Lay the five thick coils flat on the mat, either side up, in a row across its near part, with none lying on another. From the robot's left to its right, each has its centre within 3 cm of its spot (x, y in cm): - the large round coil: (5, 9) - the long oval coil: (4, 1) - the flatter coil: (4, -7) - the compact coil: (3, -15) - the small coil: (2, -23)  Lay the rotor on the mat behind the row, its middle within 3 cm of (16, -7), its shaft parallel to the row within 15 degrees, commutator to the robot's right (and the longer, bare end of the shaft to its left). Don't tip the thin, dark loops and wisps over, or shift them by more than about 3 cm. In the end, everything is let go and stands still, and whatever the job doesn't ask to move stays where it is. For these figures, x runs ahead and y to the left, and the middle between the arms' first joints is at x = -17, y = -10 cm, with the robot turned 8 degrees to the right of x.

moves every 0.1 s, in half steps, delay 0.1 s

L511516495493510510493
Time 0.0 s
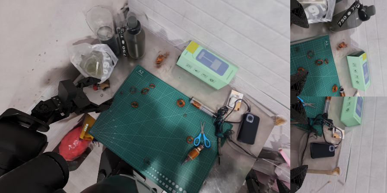C577 R614652209529559575593501463093e533641122 L463650291562560551562503421092e392612184

L522532489485520521493
L533530491486526525487
L535530490487526527490e456510648
L535530490487526527487e472506656
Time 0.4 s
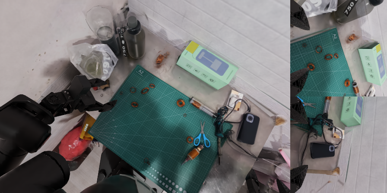C577 R614652209529559575593501463093e533641122 L467658287556575534549503413081e386615203

L530532491488526528490
L530534493491524529487
L533534491491524529490
L535534490490526527487e513436675
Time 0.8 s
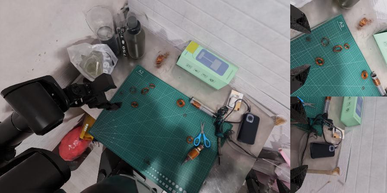C577 R614652209529559575593501463093e533641122 L474666284545587518533503406067e386614234

L523536498490526534491e526416683
L520538500493526537487e554418678
L517540500494526539490e578436656
L515542497495526538486e595458624
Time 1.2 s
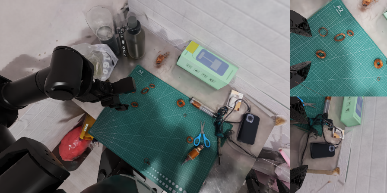C577 R614652209529559575593501463093e533641122 L479672282531595508519502402055e392605260

L519546492495528538490e610466611
L510532497498520528494e579468579
L510530500501520529500e586466571
L512530499502518526500
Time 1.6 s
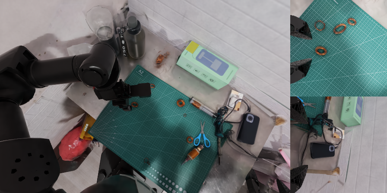C577 R614652209529559575593501463093e533641122 L482678280514599502505502400044e407599277

L514526495499516523500
L508516497499510513500
L506512501501508509500
L506512498501508512500e540488518
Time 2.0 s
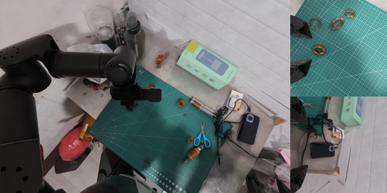C577 R614652209529559575593501463093e533641122 L484682280502600502496502400044e420596285

L509512496500508510500
L507510500500506507500
L503508498500506507500
L505508496500506507500e532482514
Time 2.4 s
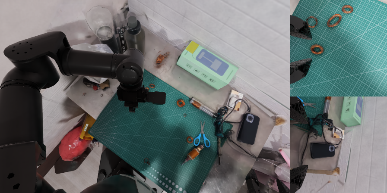C577 R614652209529559575593501463093e533641122 L485684279496600502491502400044e427595288

L506508498500506507500e535480514
L506508501502506506500
L503504500
hold
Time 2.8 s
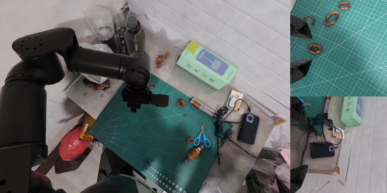C577 R614652209529559575593501463093e533641122 L486686279492600503487502401044e432592289

hold
hold
L500516503
L500530503
L498532497
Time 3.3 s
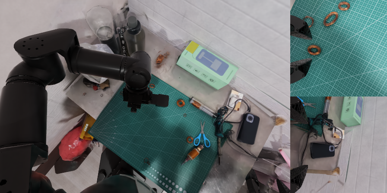C577 R614652209529559575593501463093e533641122 L486688280491600504486502401044e432593289

L499528496e508490504
L500520497500498500495e509480509
L496512501501500502495
L499508498501502502481
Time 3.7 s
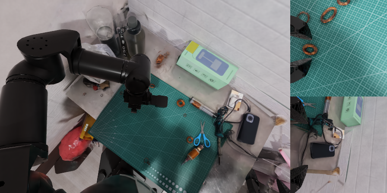C577 R614652209529559575593501463093e533641122 L486693280491600503487502401042e433592290

L502504499500500500483
L500500497500500500488e509474509
L498500497498500501495e507468510
L493490497
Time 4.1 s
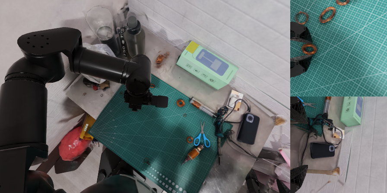C577 R614652209529559575593501463093e533641122 L487693280491600504488502401027e434590290

L499482498
L516458481
L528440467e524452512
L524460478e521460509
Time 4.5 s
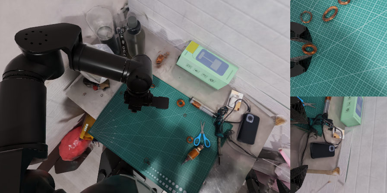C577 R614652209529559575593501463093e533641122 L487688276490599503487501401027e435587291

L508488501
hold
hold
hold
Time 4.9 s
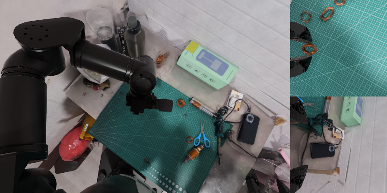C577 R614652209529559575593501463093e533641122 L489685275491600503486502401027e438584292

hold
L515496479500498497495
L530492456500498497506
L537490441499498498500
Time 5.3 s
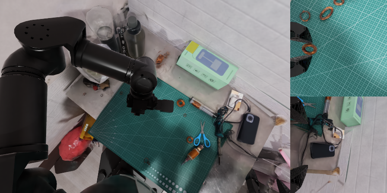C577 R614652209529559575593501463093e533641122 L491684272491600503488502401027e440583293

L539492442
L534494451500498500500
L534496451
L537496446502498499500
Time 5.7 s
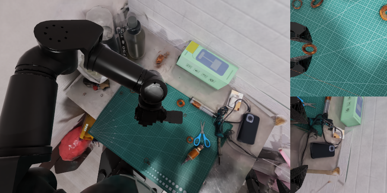C577 R614652209529559575593501463093e533641122 L499682261492600503490502400027e449583293

L539496442500498497500
L538498440500498497500
L537500439502496499500
L536500437
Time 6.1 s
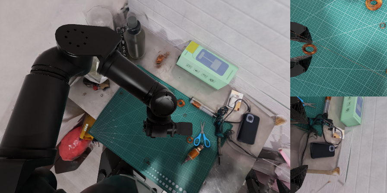C577 R614652209529559575593501463093e533641122 L508682250494600504493503400027e458584291

L537500439499498498500
L538502440500496497500
L537502441500496497500
L538506440499496498500
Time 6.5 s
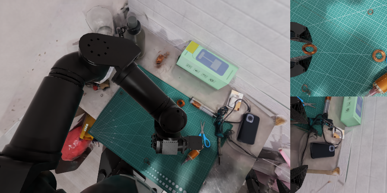C577 R614652209529559575593501463093e533641122 L515682237495600504496503400027e469587288

L541512441500494497500
L530510453
L524522458500496500500e538508477
L527536463500494497500e538514475
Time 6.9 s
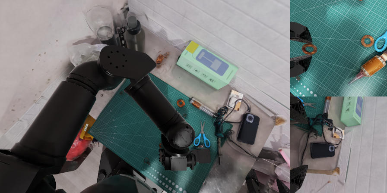C577 R614652209529559575593501463093e533641122 L523684227497600503499503400027e477591283

L517544473
L504544482
L501536492
L499528496
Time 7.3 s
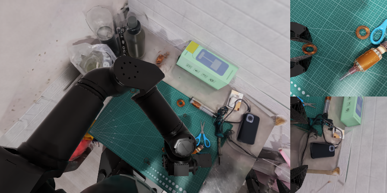C577 R614652209529559575593501463093e533641122 L526691222498600504501504400027e482594279

L499516498501498502514
L497506500501498502514
L498494501500500500511
L498484501
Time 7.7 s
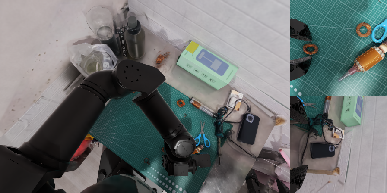C577 R614652209529559575593501463093e533641122 L526694221498600504502504400037e484596278

L522458499
L546436496
L540456498
L517486503
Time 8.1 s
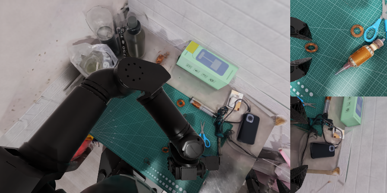C577 R614652209529559575593501463093e533641122 L531686220497600503502503400039e486592278

L498500504
L498500504
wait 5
L526494496499486496500
L556488492499472491500
L572488487498466487506
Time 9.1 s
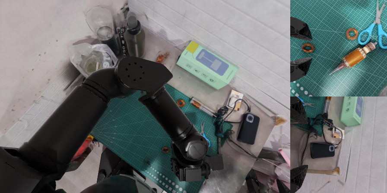C577 R614652209529559575593501463093e533641122 L535684220499600504508504400039e487591277

L570492484498464487506
L541496488499480491505
L536500489499480491505
L542502490500472490500
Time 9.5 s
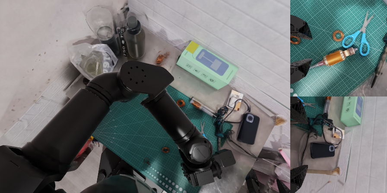C577 R614652209529559575593501463093e533641122 L546683219506600504529502404045e488594275

L531502488500480493500
L526502488500482493500e509504491
L528504494501476492500e509506491
L524504492501480492500
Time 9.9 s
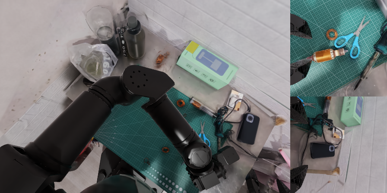C577 R614652209529559575593501463093e533641122 L553683218511599506546500411048e489597273

L513504491501488494500
L510504490502490496500
L511504492502490496500
L510504490499490496500
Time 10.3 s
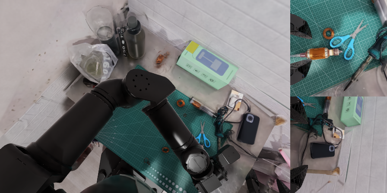C577 R614652209529559575593501463093e533641122 L557684218515598509555500416048e490598272

L508504494500490497500e508498494
L508504494500492497500e511494492
L513502493501492494500
L511502495502492496500
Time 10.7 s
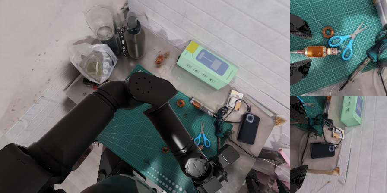C577 R614652209529559575593501463093e533641122 L559684218517598512562499421048e491599270

L504502492
L501502494
hold
hold
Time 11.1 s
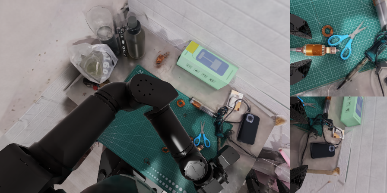C577 R614652209529559575593501463093e533641122 L559685217517598512563499422048e492600269

L504516499
L511530502
L510540503
L508542504
L504530502
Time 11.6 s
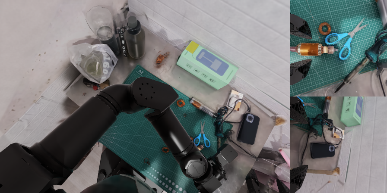C577 R614652209529559575593501463093e533641122 L561690217518598512563499422048e493601268

L502518499
L502508496498500501474
L500504497498500501474
L502500499500500500480e494512499
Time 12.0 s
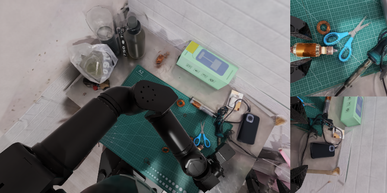C577 R614652209529559575593501463093e533641122 L561694218517598512563499422031e493603267

L500498497500502500492e493512497
L500488497497500500492
L503478500499500498492
L506454501
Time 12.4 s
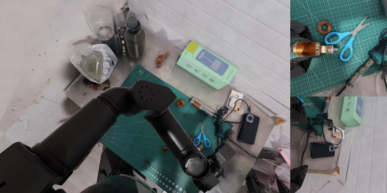C577 R614652209529559575593501463093e533641122 L561693217516598512563499422031e492604267

L506438498
L507456500
L507482500
L501496502
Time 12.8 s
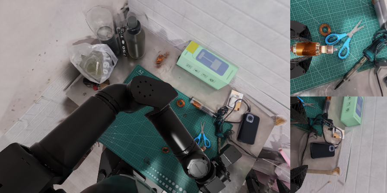C577 R614652209529559575593501463093e533641122 L561685217517598512563499422031e492601269

L503496500
L503496500
L503496500
L503496500
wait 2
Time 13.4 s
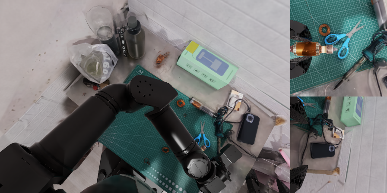C577 R614652209529559575593501463093e533641122 L562685218517598512563499422031e491600270

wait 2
L488484514500510500490
L474468529500520500490
L466470549500528500490
L461482555500534497490
L473494542502520499490
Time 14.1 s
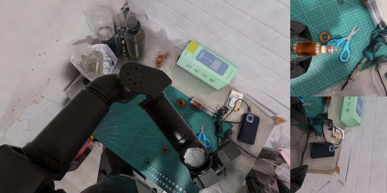C577 R614652209529559575593501463093e533641122 L556680223519598508548498412031e486595276

L469498542502522499490
L461498545499534498490
L452500564503534500490
L457500560502534499490
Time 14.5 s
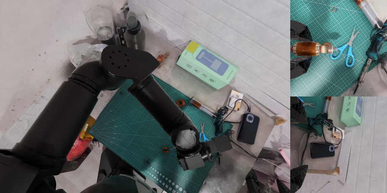C577 R614652209529559575593501463093e533641122 L549680232521598504528497404031e478588284

L457500553500538500490
L457500556502536499490
L461498553502536499490e454484518
L461498548500536500490e455488516
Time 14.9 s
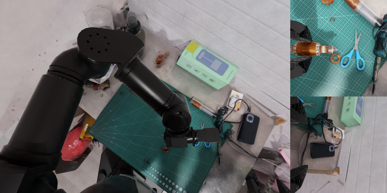C577 R614652209529559575593501463093e533641122 L540680242523597498500498400031e469581289

L467498543499534498490
L467500543499534498490
L468506538500536500490
L470510537500536500490
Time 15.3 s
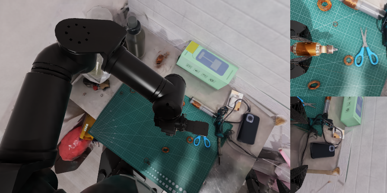C577 R614652209529559575593501463093e533641122 L533681251522597491473497404031e460579292

L472516530499536498490
L473524527500536500490
L477534516498526501490
L483542510498516501490e487522499
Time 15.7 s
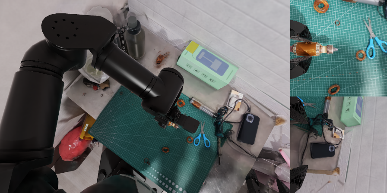C577 R614652209529559575593501463093e533641122 L528686257520597485447498415031e455578293

L486538505498508501490e492528499
L492532499
L499516498498500501516
L497508500498500501516
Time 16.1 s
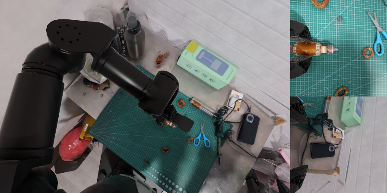C577 R614652209529559575593501463093e533641122 L526692258519597484444498417032e454581292

L497484500500500500512
L495468504501498502505
L490448527
L482438550
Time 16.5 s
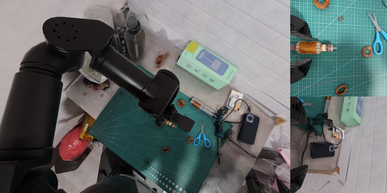C577 R614652209529559575593501463093e533641122 L525687258518597484444497417045e453579293

L487462539
L493490515e484500502
L494502499e494510499
L498502497
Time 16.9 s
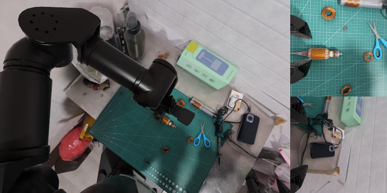C577 R614652209529559575593501463093e533641122 L524681264519597485444498417045e448575294

L498502497
L496502498
hold
hold
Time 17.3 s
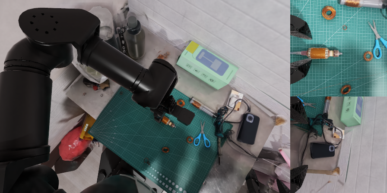C577 R614652209529559575593501463093e533641122 L524681264519597485444498417045e447575294

L489502525498496501500
L480504551498490501500
L477504574501484502495
L477502574501484502495
L482500565501488502500
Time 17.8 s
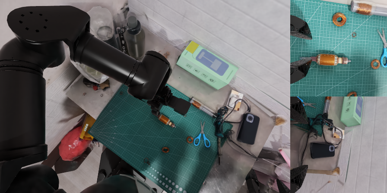C577 R614652209529559575593501463093e533641122 L519682275519597485451496413042e441574294

L482502565501486502500
L480504568501482502500
L475506575502480503500e473512497
L478510572501478504500e480516497
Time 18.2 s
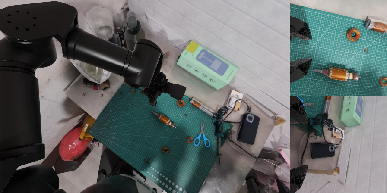C577 R614652209529559575593501463093e533641122 L515682287518598488459496409041e437574293

L481512563500478503500
L484510553500482503500
L487508539498486501500
L491508531500486500500
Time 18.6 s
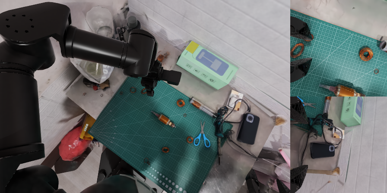C577 R614652209529559575593501463093e533641122 L512685298517598490472495404041e435576293

L492510526500486503500
L493510525500488503500
L497506520500490500500
L498504514500492500500
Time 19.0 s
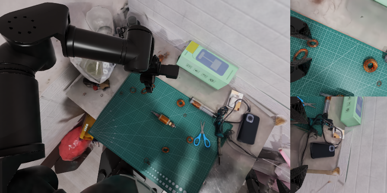C577 R614652209529559575593501463093e533641122 L510687303517598491480494402041e435577293

L498504514500494500500
L498504514501494502500
L500504510500494500500
L500504510500494500500
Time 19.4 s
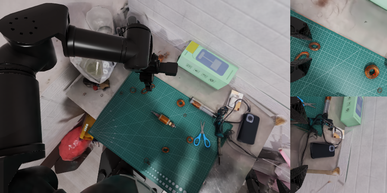C577 R614652209529559575593501463093e533641122 L509687305516598491485494401041e435578293

L500502510
L500500507
hold
hold
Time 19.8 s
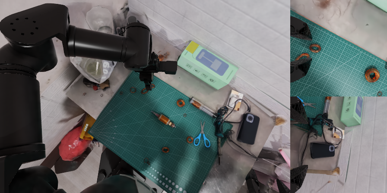C577 R614652209529559575593501463093e533641122 L509688307517598492487494401041e436579293

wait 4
L504514499
L509528499
L507530500
L504526499
L502520499500498500494
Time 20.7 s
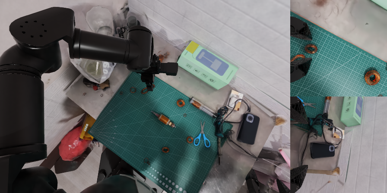C577 R614652209529559575593501463093e533641122 L510692307517598492487494401041e438581293

L500516497500500500494
L500508500500500500480
L500504500500500500483
L497502500500500500488
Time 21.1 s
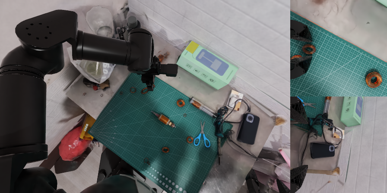C577 R614652209529559575593501463093e533641122 L511695307517598492487494401024e439582293

L499500498500500500495
L499490498
L498480497
L506458481
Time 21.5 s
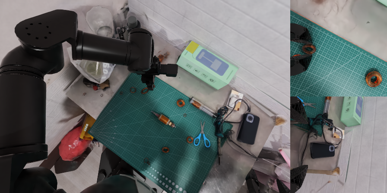C577 R614652209529559575593501463093e533641122 L510694306517598492487494401023e438581293

L515440462502500499507
L517456473
L509482496e497504500
L498498504e497508500
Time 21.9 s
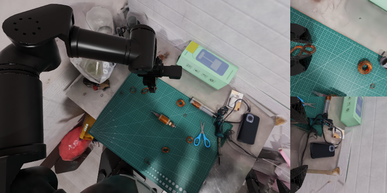C577 R614652209529559575593501463093e533641122 L512686301517598493487495401023e437579293

hold
hold
hold
L508494474
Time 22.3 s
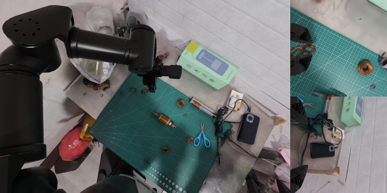C577 R614652209529559575593501463093e533641122 L512686301517598492487494401023e437580293

L519490444500498500500
L526488427
L527488428500500500500
L527488431
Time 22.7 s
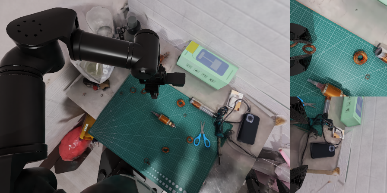C577 R614652209529559575593501463093e533641122 L515684291517598493489495401023e439581293

L527490428499500498500
L526492430500500497500
L524494428502498499500
L520496449
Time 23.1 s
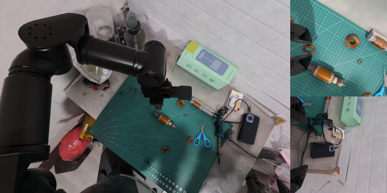C577 R614652209529559575593501463093e533641122 L520682277517598494491496401023e443583293

L520498449
L522498442
L525498425499500498500e531528492
L515500449e520524493
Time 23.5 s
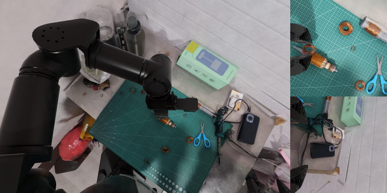C577 R614652209529559575593501463093e533641122 L524681266518598495492496400023e448586292

L517500445
L524498438502498499500
L524502424
L514504448
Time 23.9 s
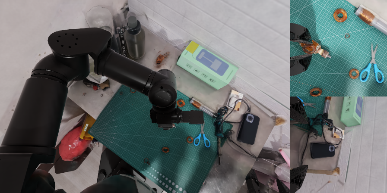C577 R614652209529559575593501463093e533641122 L528681255519598496494497400023e453590291

L514502448500498500500
L520500439
L521502420
L514502448500500500500e527528486
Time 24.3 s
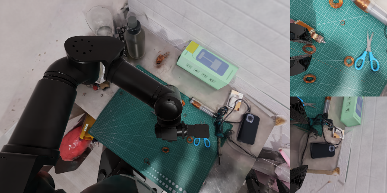C577 R614652209529559575593501463093e533641122 L533681242519598496495497400023e461593288

L514502448e524530482
L520502436499496498500
L525500422
L515500445
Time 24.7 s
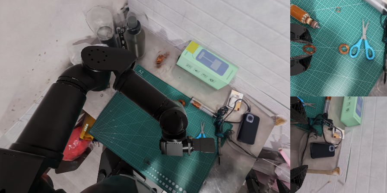C577 R614652209529559575593501463093e533641122 L536681232519598497498498400023e466598285

L515504445500500500500
L520510439502496499500
L517512428
L516528437500498500500
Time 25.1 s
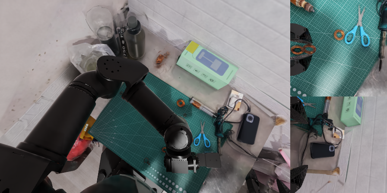C577 R614652209529559575593501463093e533641122 L540682221520598498499498400023e474602280

L518542443503496500500
L507532463e527514476
L502532476e517508485
L506542488500498500500
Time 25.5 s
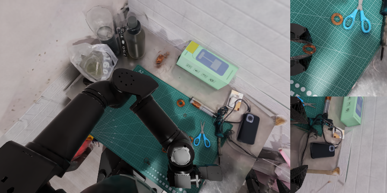C577 R614652209529559575593501463093e533641122 L542688211520598499501499400023e480607274

L502540486
L500530490
L501516494500500500514
L500506497500500500514
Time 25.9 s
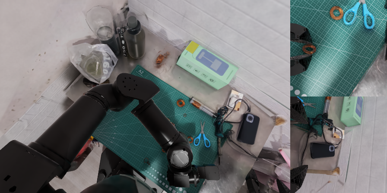C577 R614652209529559575593501463093e533641122 L543694210520598499502499400024e481610272

L500494497500500500511
L500484497
L512458516
L521436536
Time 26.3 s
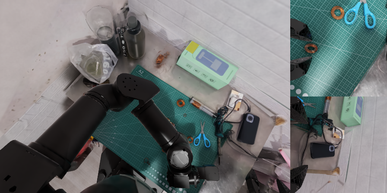C577 R614652209529559575593501463093e533641122 L542692209519598499501498400036e481608273

L522454534
L512484513
hold
hold
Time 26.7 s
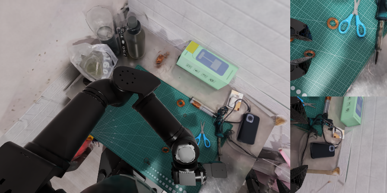C577 R614652209529559575593501463093e533641122 L545686214520598499502499400036e481604275

L511488519500494500513
L523478538500490500513
L535480559503484500510
L535488556503482500500
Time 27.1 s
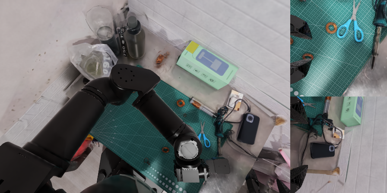C577 R614652209529559575593501463093e533641122 L548683219519598500508499400048e481602276

L531492549503484500500
L521494532502490499500
L517500527502490499500
L515504524501488502500e505486504
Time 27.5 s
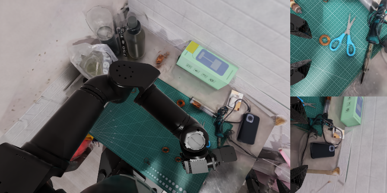C577 R614652209529559575593501463093e533641122 L553682226519598503516500401048e482600277

L515504524501488502500e507484503
L512504521503492500500
L509504513502494499500
L507504510500494500500
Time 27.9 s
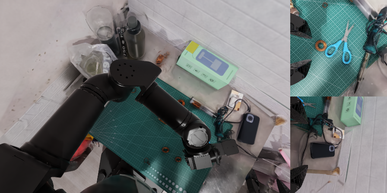C577 R614652209529559575593501463093e533641122 L555683230518598505522501403048e482599277

L507504510
L507502510500494500500
L507502507
L507502507500496500500e507488500
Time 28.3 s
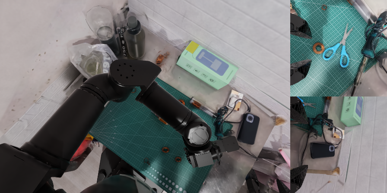C577 R614652209529559575593501463093e533641122 L556684232518598506526501403048e482599277

L505502504e506488501
L502500503
hold
hold
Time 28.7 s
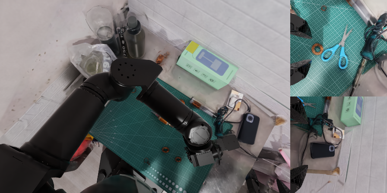C577 R614652209529559575593501463093e533641122 L556684233518598506527501404048e483598277

hold
L506514501
L510528500
L507540503
L504544499
L503538500
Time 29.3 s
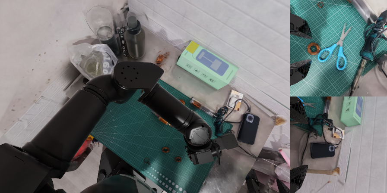C577 R614652209529559575593501463093e533641122 L558689234518598506527501404048e484599276

L503532500
L501522502e499524488
L500516500e496522491
L500508497
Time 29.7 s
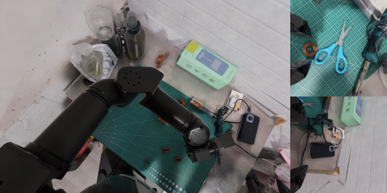C577 R614652209529559575593501463093e533641122 L559695234518598507527502404048e485602274

hold
L502502499500498500481
L502502499500498500481
L502500499500500500486
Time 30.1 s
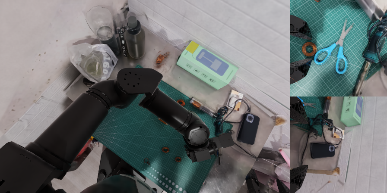C577 R614652209529559575593501463093e533641122 L559695234518598507528501404040e484604273

L499500498500500500495
L499490498
L500480500
L480458502e475500516
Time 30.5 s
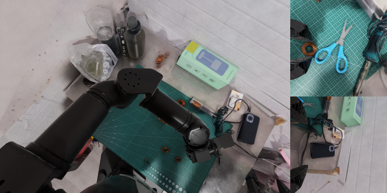C577 R614652209529559575593501463093e533641122 L559695233518598506528501404034e484604274

L457440506500500500507e458496530
L469462498
L492486499
L500496503
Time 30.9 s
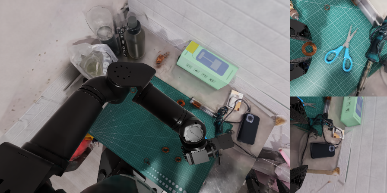C577 R614652209529559575593501463093e533641122 L553687233517598506527501404034e479603277

L501498504
L501498504
hold
hold
hold
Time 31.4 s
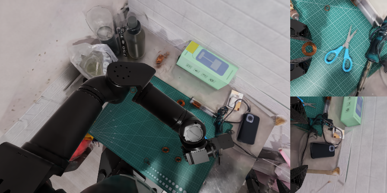C577 R614652209529559575593501463093e533641122 L553687234517598506527501404034e478603278

L474492499
L450484499
L433484496500500500500
L428486496
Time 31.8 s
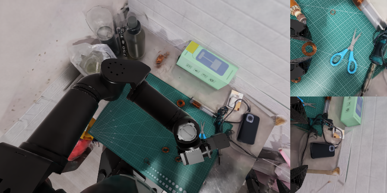C577 R614652209529559575593501463093e533641122 L546684234518598507528502404034e473602281

L436490494e454486526
L436496497502500499500e456480524
L430496499
L423498496
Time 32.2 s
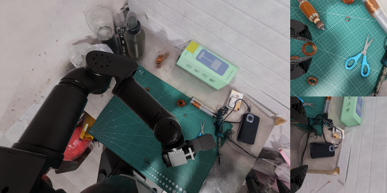C577 R614652209529559575593501463093e533641122 L535682234519598508528502404034e464601285

L425504495
L423510496500502500500
L438510496e454488511
L444522494e461492508
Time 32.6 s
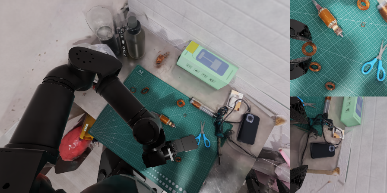C577 R614652209529559575593501463093e533641122 L519683233519598508528503404034e451601287

L444532498502500499500
L453542497
L467544492
L485538496
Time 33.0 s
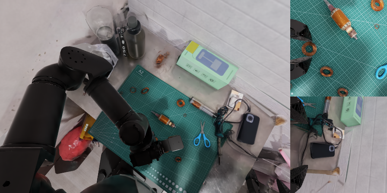C577 R614652209529559575593501463093e533641122 L512688234520597509528503404034e445602287

L489532498
L493518497500500500514
L495508496500500500514e510492503
L496496495498500501510e510486507
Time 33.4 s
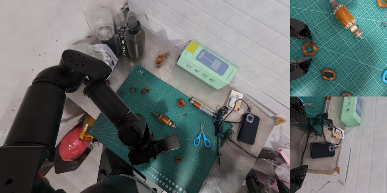C577 R614652209529559575593501463093e533641122 L511693234520597510528504404039e444603287

L498484497
L509460513
L522438531
L524454530
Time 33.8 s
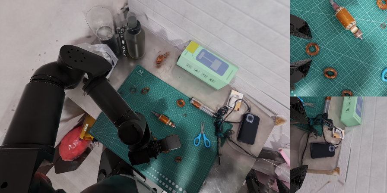C577 R614652209529559575593501463093e533641122 L511688234519598508528503404046e445599288

L511484512
hold
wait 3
L514498519500500503500
L532494541498496504500
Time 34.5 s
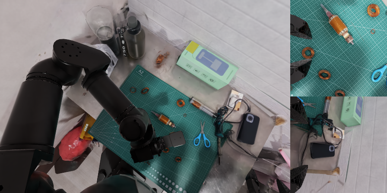C577 R614652209529559575593501463093e533641122 L512684237518598508528503404046e446595290

L553490560500494503505
L555490562501494504505
L550490555500494503500
L550492555500494503505
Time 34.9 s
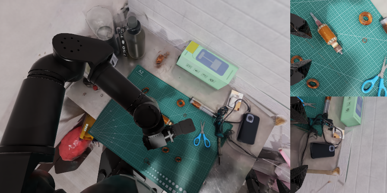C577 R614652209529559575593501463093e533641122 L522683249515599507532502405050e451591291

L551494557499492506500
L556494561498492504500
L555496562498492504500
L552500561499490506500
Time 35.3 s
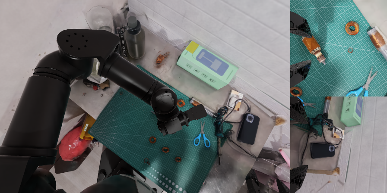C577 R614652209529559575593501463093e533641122 L529682258510599506535502406053e457588291

L553500560497490507500e546502489
L552506559496490508500e553508484
L550512552495488506500
L543512543495490506500
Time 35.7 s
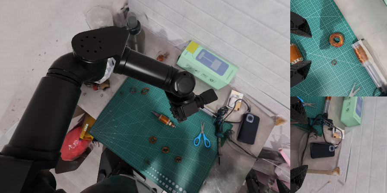C577 R614652209529559575593501463093e533641122 L540684271504600504542502409053e468587288

L532508534496492505500
L526508528499492506500
L521510522497492507500
L518510519496494505500
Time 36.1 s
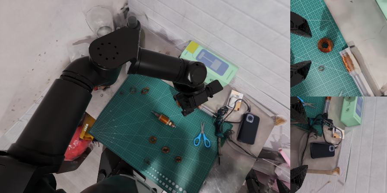C577 R614652209529559575593501463093e533641122 L544686276500600501546501411053e475587285

L516506518498496504500
L513506515500496503500
L513504508498496501500
L510504507
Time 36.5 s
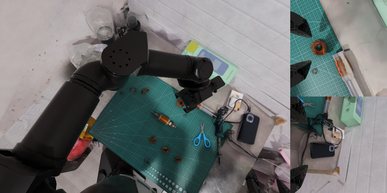C577 R614652209529559575593501463093e533641122 L547687280497600500549501413053e481588282

L509504506497496502500
L507504507e517514485
L509504506e517514485
L508504501498498501500
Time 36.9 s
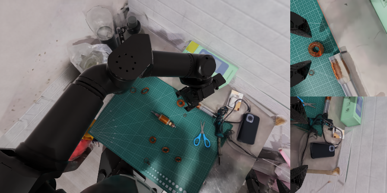C577 R614652209529559575593501463093e533641122 L548688282495600499551501414053e484589280

L508500497
L505500496
hold
hold
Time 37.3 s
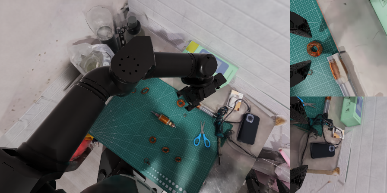C577 R614652209529559575593501463093e533641122 L549688282495600498551501414053e486589278

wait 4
L501512502
L502526503
L501526502
L500522500
L500516500
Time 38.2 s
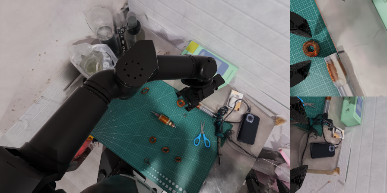C577 R614652209529559575593501463093e533641122 L549693282495600498551501414053e488591277

L498512501
L498506501500498500481
L498504501500498500481
L500500503500500500486
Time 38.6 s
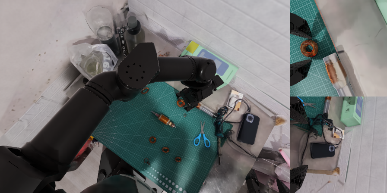C577 R614652209529559575593501463093e533641122 L549694282495600498551501414045e488592276

L500500503500500500495
L500490503500500500495
L500480503500500500495
L482456496500500500505
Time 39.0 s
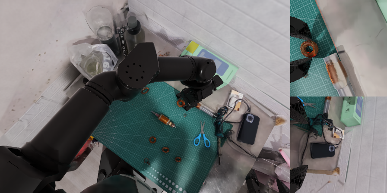C577 R614652209529559575593501463093e533641122 L549694281494600497552501414040e487592277

L462438488e420496550
L473458493e441504535
L495486494
L503498498
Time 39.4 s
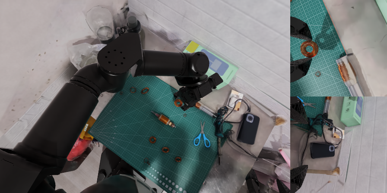C577 R614652209529559575593501463093e533641122 L544685280494600498551501414040e478591283

hold
hold
L474494492
L447488481
L431488473502500499500
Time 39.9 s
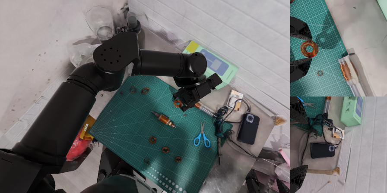C577 R614652209529559575593501463093e533641122 L541684279495600498552501415040e474591284

L432488470
L433490469
L434492474
L433492472500502497500
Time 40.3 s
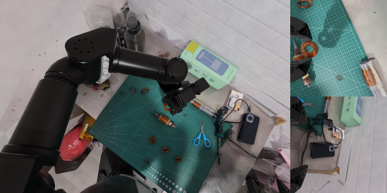C577 R614652209529559575593501463093e533641122 L526682273495600499552502415040e457592290

L430492472
L453496480
L454498481e459486505
L442498478e446484504
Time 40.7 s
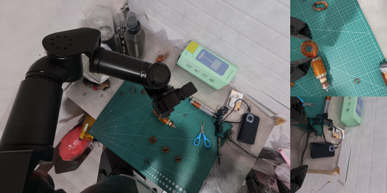C577 R614652209529559575593501463093e533641122 L516681269496600499552501414040e446591291

L428498476503500500500
L453500482
L450502479
L439500477
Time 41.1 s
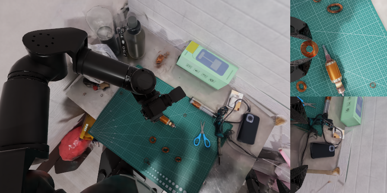C577 R614652209529559575593501463093e533641122 L504681265497600501552502415040e434590290

L426502472502500499500
L450502479
L451502476e460488492
L442504475e449486488
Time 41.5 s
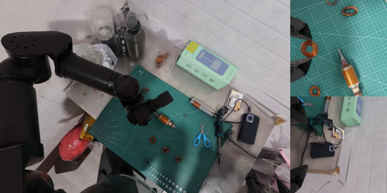C577 R614652209529559575593501463093e533641122 L494681261498600502552503415040e424589289

L435506475500502500500
L438518476
L438530473502500499500
L458522479
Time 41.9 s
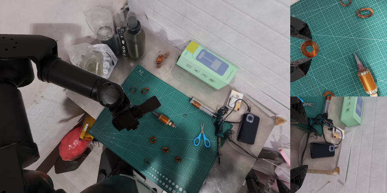C577 R614652209529559575593501463093e533641122 L481685257499600504551504414040e414588285

L473526480
L483538490
L481538491
L486530495
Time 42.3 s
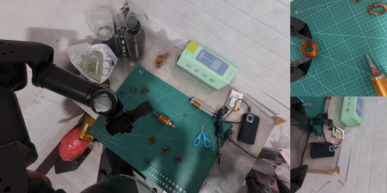C577 R614652209529559575593501463093e533641122 L477690255499600503551503414040e411589283

L496516498500500500514
L498506497498500501514
L500492497500500500511
L502482499
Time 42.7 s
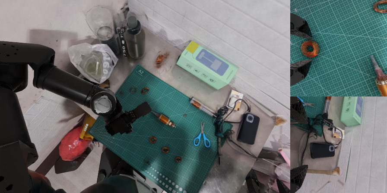C577 R614652209529559575593501463093e533641122 L476693254499600503552503414051e410589283

L513456518
L522438541
L523458538
L511486519
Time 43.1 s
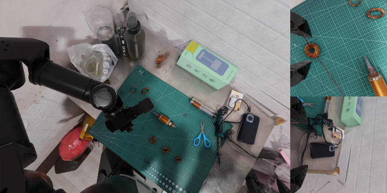C577 R614652209529559575593501463093e533641122 L478684258499600503551503414053e410587284

hold
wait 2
L512500523
L524498547498498501500
L538498566500496500493
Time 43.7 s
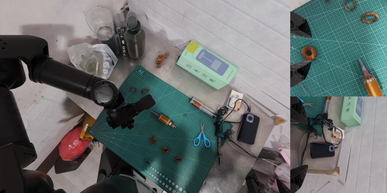C577 R614652209529559575593501463093e533641122 L479684261498600502552503414053e411586284

L540498570500498500493
L534498557500498500495
L534498557500496500495
L536500560
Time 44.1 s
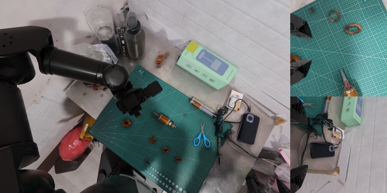C577 R614652209529559575593501463093e533641122 L486683273498600502553503415047e418585287

L539500568500496500500
L538502566e541514510
L535506561498496501500e540516508
L531508549
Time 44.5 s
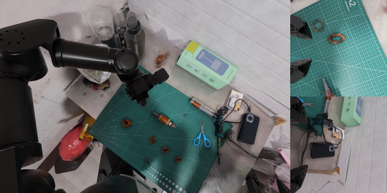C577 R614652209529559575593501463093e533641122 L493684286497600501555502416044e425585290

L523506535498496501500
L519506530
L516506525498496501500
L515506524
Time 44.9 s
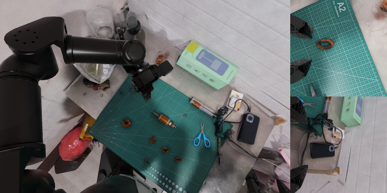C577 R614652209529559575593501463093e533641122 L497685293496600499557502418044e431587291

L513504518
L511504515
L508504511
L507502510
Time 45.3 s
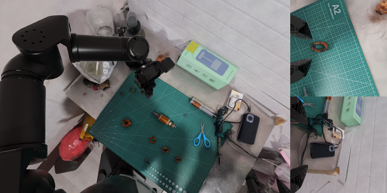C577 R614652209529559575593501463093e533641122 L499687297496600499558502418044e435587291

L507502510500498500500
L508502511
L507502510
L505502506
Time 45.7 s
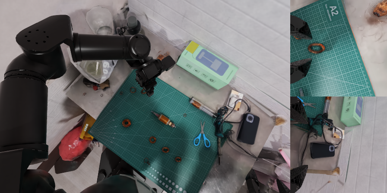C577 R614652209529559575593501463093e533641122 L500687298495600499558502419044e436587291

L505500504
L503500500
L503498500
hold
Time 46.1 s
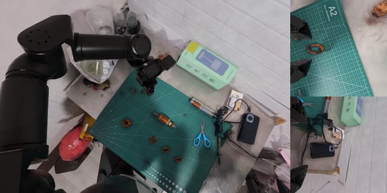C577 R614652209529559575593501463093e533641122 L500687299495600499558502419044e437588291

L504512502
L504526502497500500500
L500530500
L497526500
L498520497500500500495
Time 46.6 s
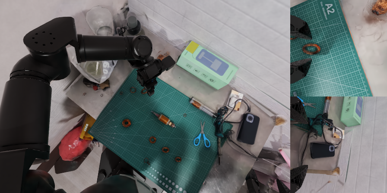C577 R614652209529559575593501463093e533641122 L501691300496600498558501419044e439589291

L499516498500498500495
L500508497500500500481
L499504498500500500483
L500502497500500500488
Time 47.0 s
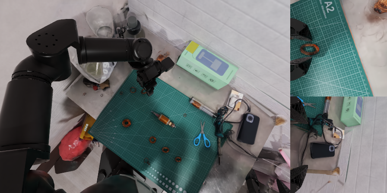C577 R614652209529559575593501463093e533641122 L500694300496600498559501419029e439590291

hold
L499492498
L499482498
L498458480
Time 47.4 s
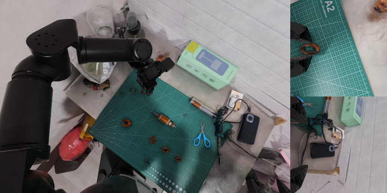C577 R614652209529559575593501463093e533641122 L500693299496600498559501419027e438590291

L493440460
L496462471
L497488492
hold
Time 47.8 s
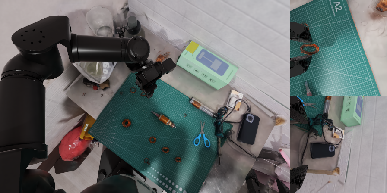C577 R614652209529559575593501463093e533641122 L500685294496600498558501419027e434587291

hold
hold
L496496478500500500495
L492492451500500500508
L490492431499504498500
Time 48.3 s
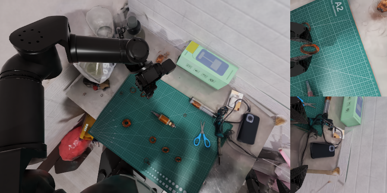C577 R614652209529559575593501463093e533641122 L500684291496600499559501419026e433587291

L485494425
L488496439
L488498439499504498500
L488498432
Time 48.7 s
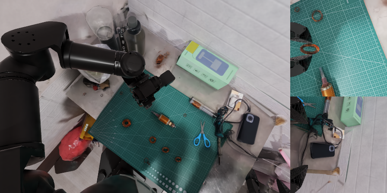C577 R614652209529559575593501463093e533641122 L498682279497600499558501418026e428588290

L486498426499504498500
L486500426497506500500
L486502426
L488502429499504498500
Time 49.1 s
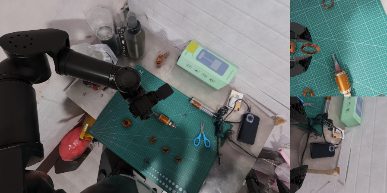C577 R614652209529559575593501463093e533641122 L496682265498600499556500417026e425589289

L487506428498506497500
L484510427
L487510445500504500500
L492520451499504498500
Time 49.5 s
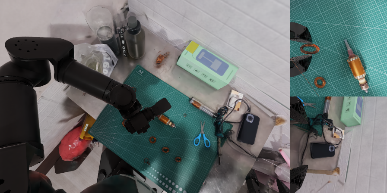C577 R614652209529559575593501463093e533641122 L494683252500600499554499416026e424593288

L494530450499504498500
L490538455
L492538469
L497532485
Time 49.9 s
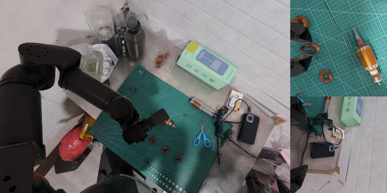C577 R614652209529559575593501463093e533641122 L493689245501600499552499415026e425597286

L497526490
L499516496499500498514
L499508496499500498514
L497494500500500500511
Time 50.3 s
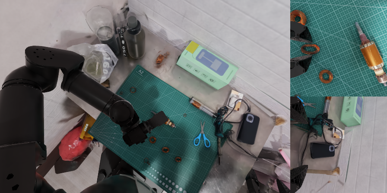C577 R614652209529559575593501463093e533641122 L493693243501600498552498414032e426599286

L497486500500500500505
L498464511e494472509
L496448525e488460511
L494436546503500500514
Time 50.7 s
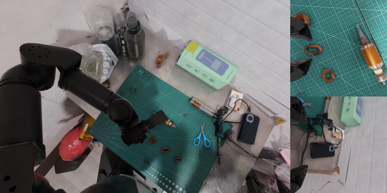C577 R614652209529559575593501463093e533641122 L492688244501600498552497415039e424596286

L490432561503500500514
L491432580503500498525
L488436590502500499518
L489442594502498499519
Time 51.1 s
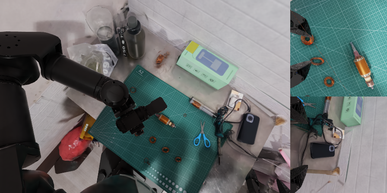C577 R614652209529559575593501463093e533641122 L489675255500600498551498414059e418586287

L489446594503496498512
L489452584503498498507
L489456574
L493462562
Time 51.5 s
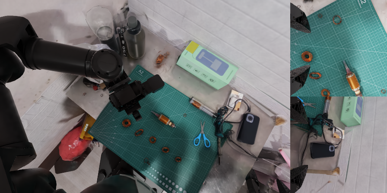C577 R614652209529559575593501463093e533641122 L486664272501600498551498414074e412579286

L494468554
L498482531
L499494513
hold
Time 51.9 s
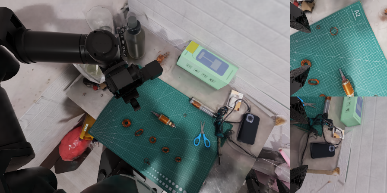C577 R614652209529559575593501463093e533641122 L485659280501600499551499414074e411576286

hold
hold
hold
hold
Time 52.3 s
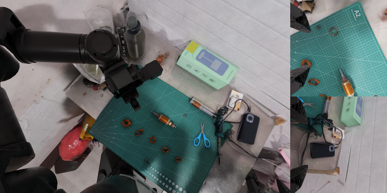C577 R614652209529559575593501463093e533641122 L484659280501600499551499414074e411576286

hold
hold
hold
hold
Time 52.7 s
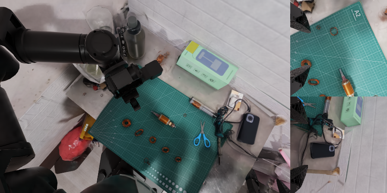C577 R614652209529559575593501463093e533641122 L484659280501600499551498414074e411576286

hold
hold
hold
hold
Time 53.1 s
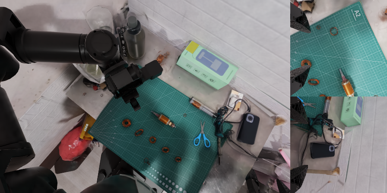C577 R614652209529559575593501463093e533641122 L484659280501600499551498414074e411576286

done
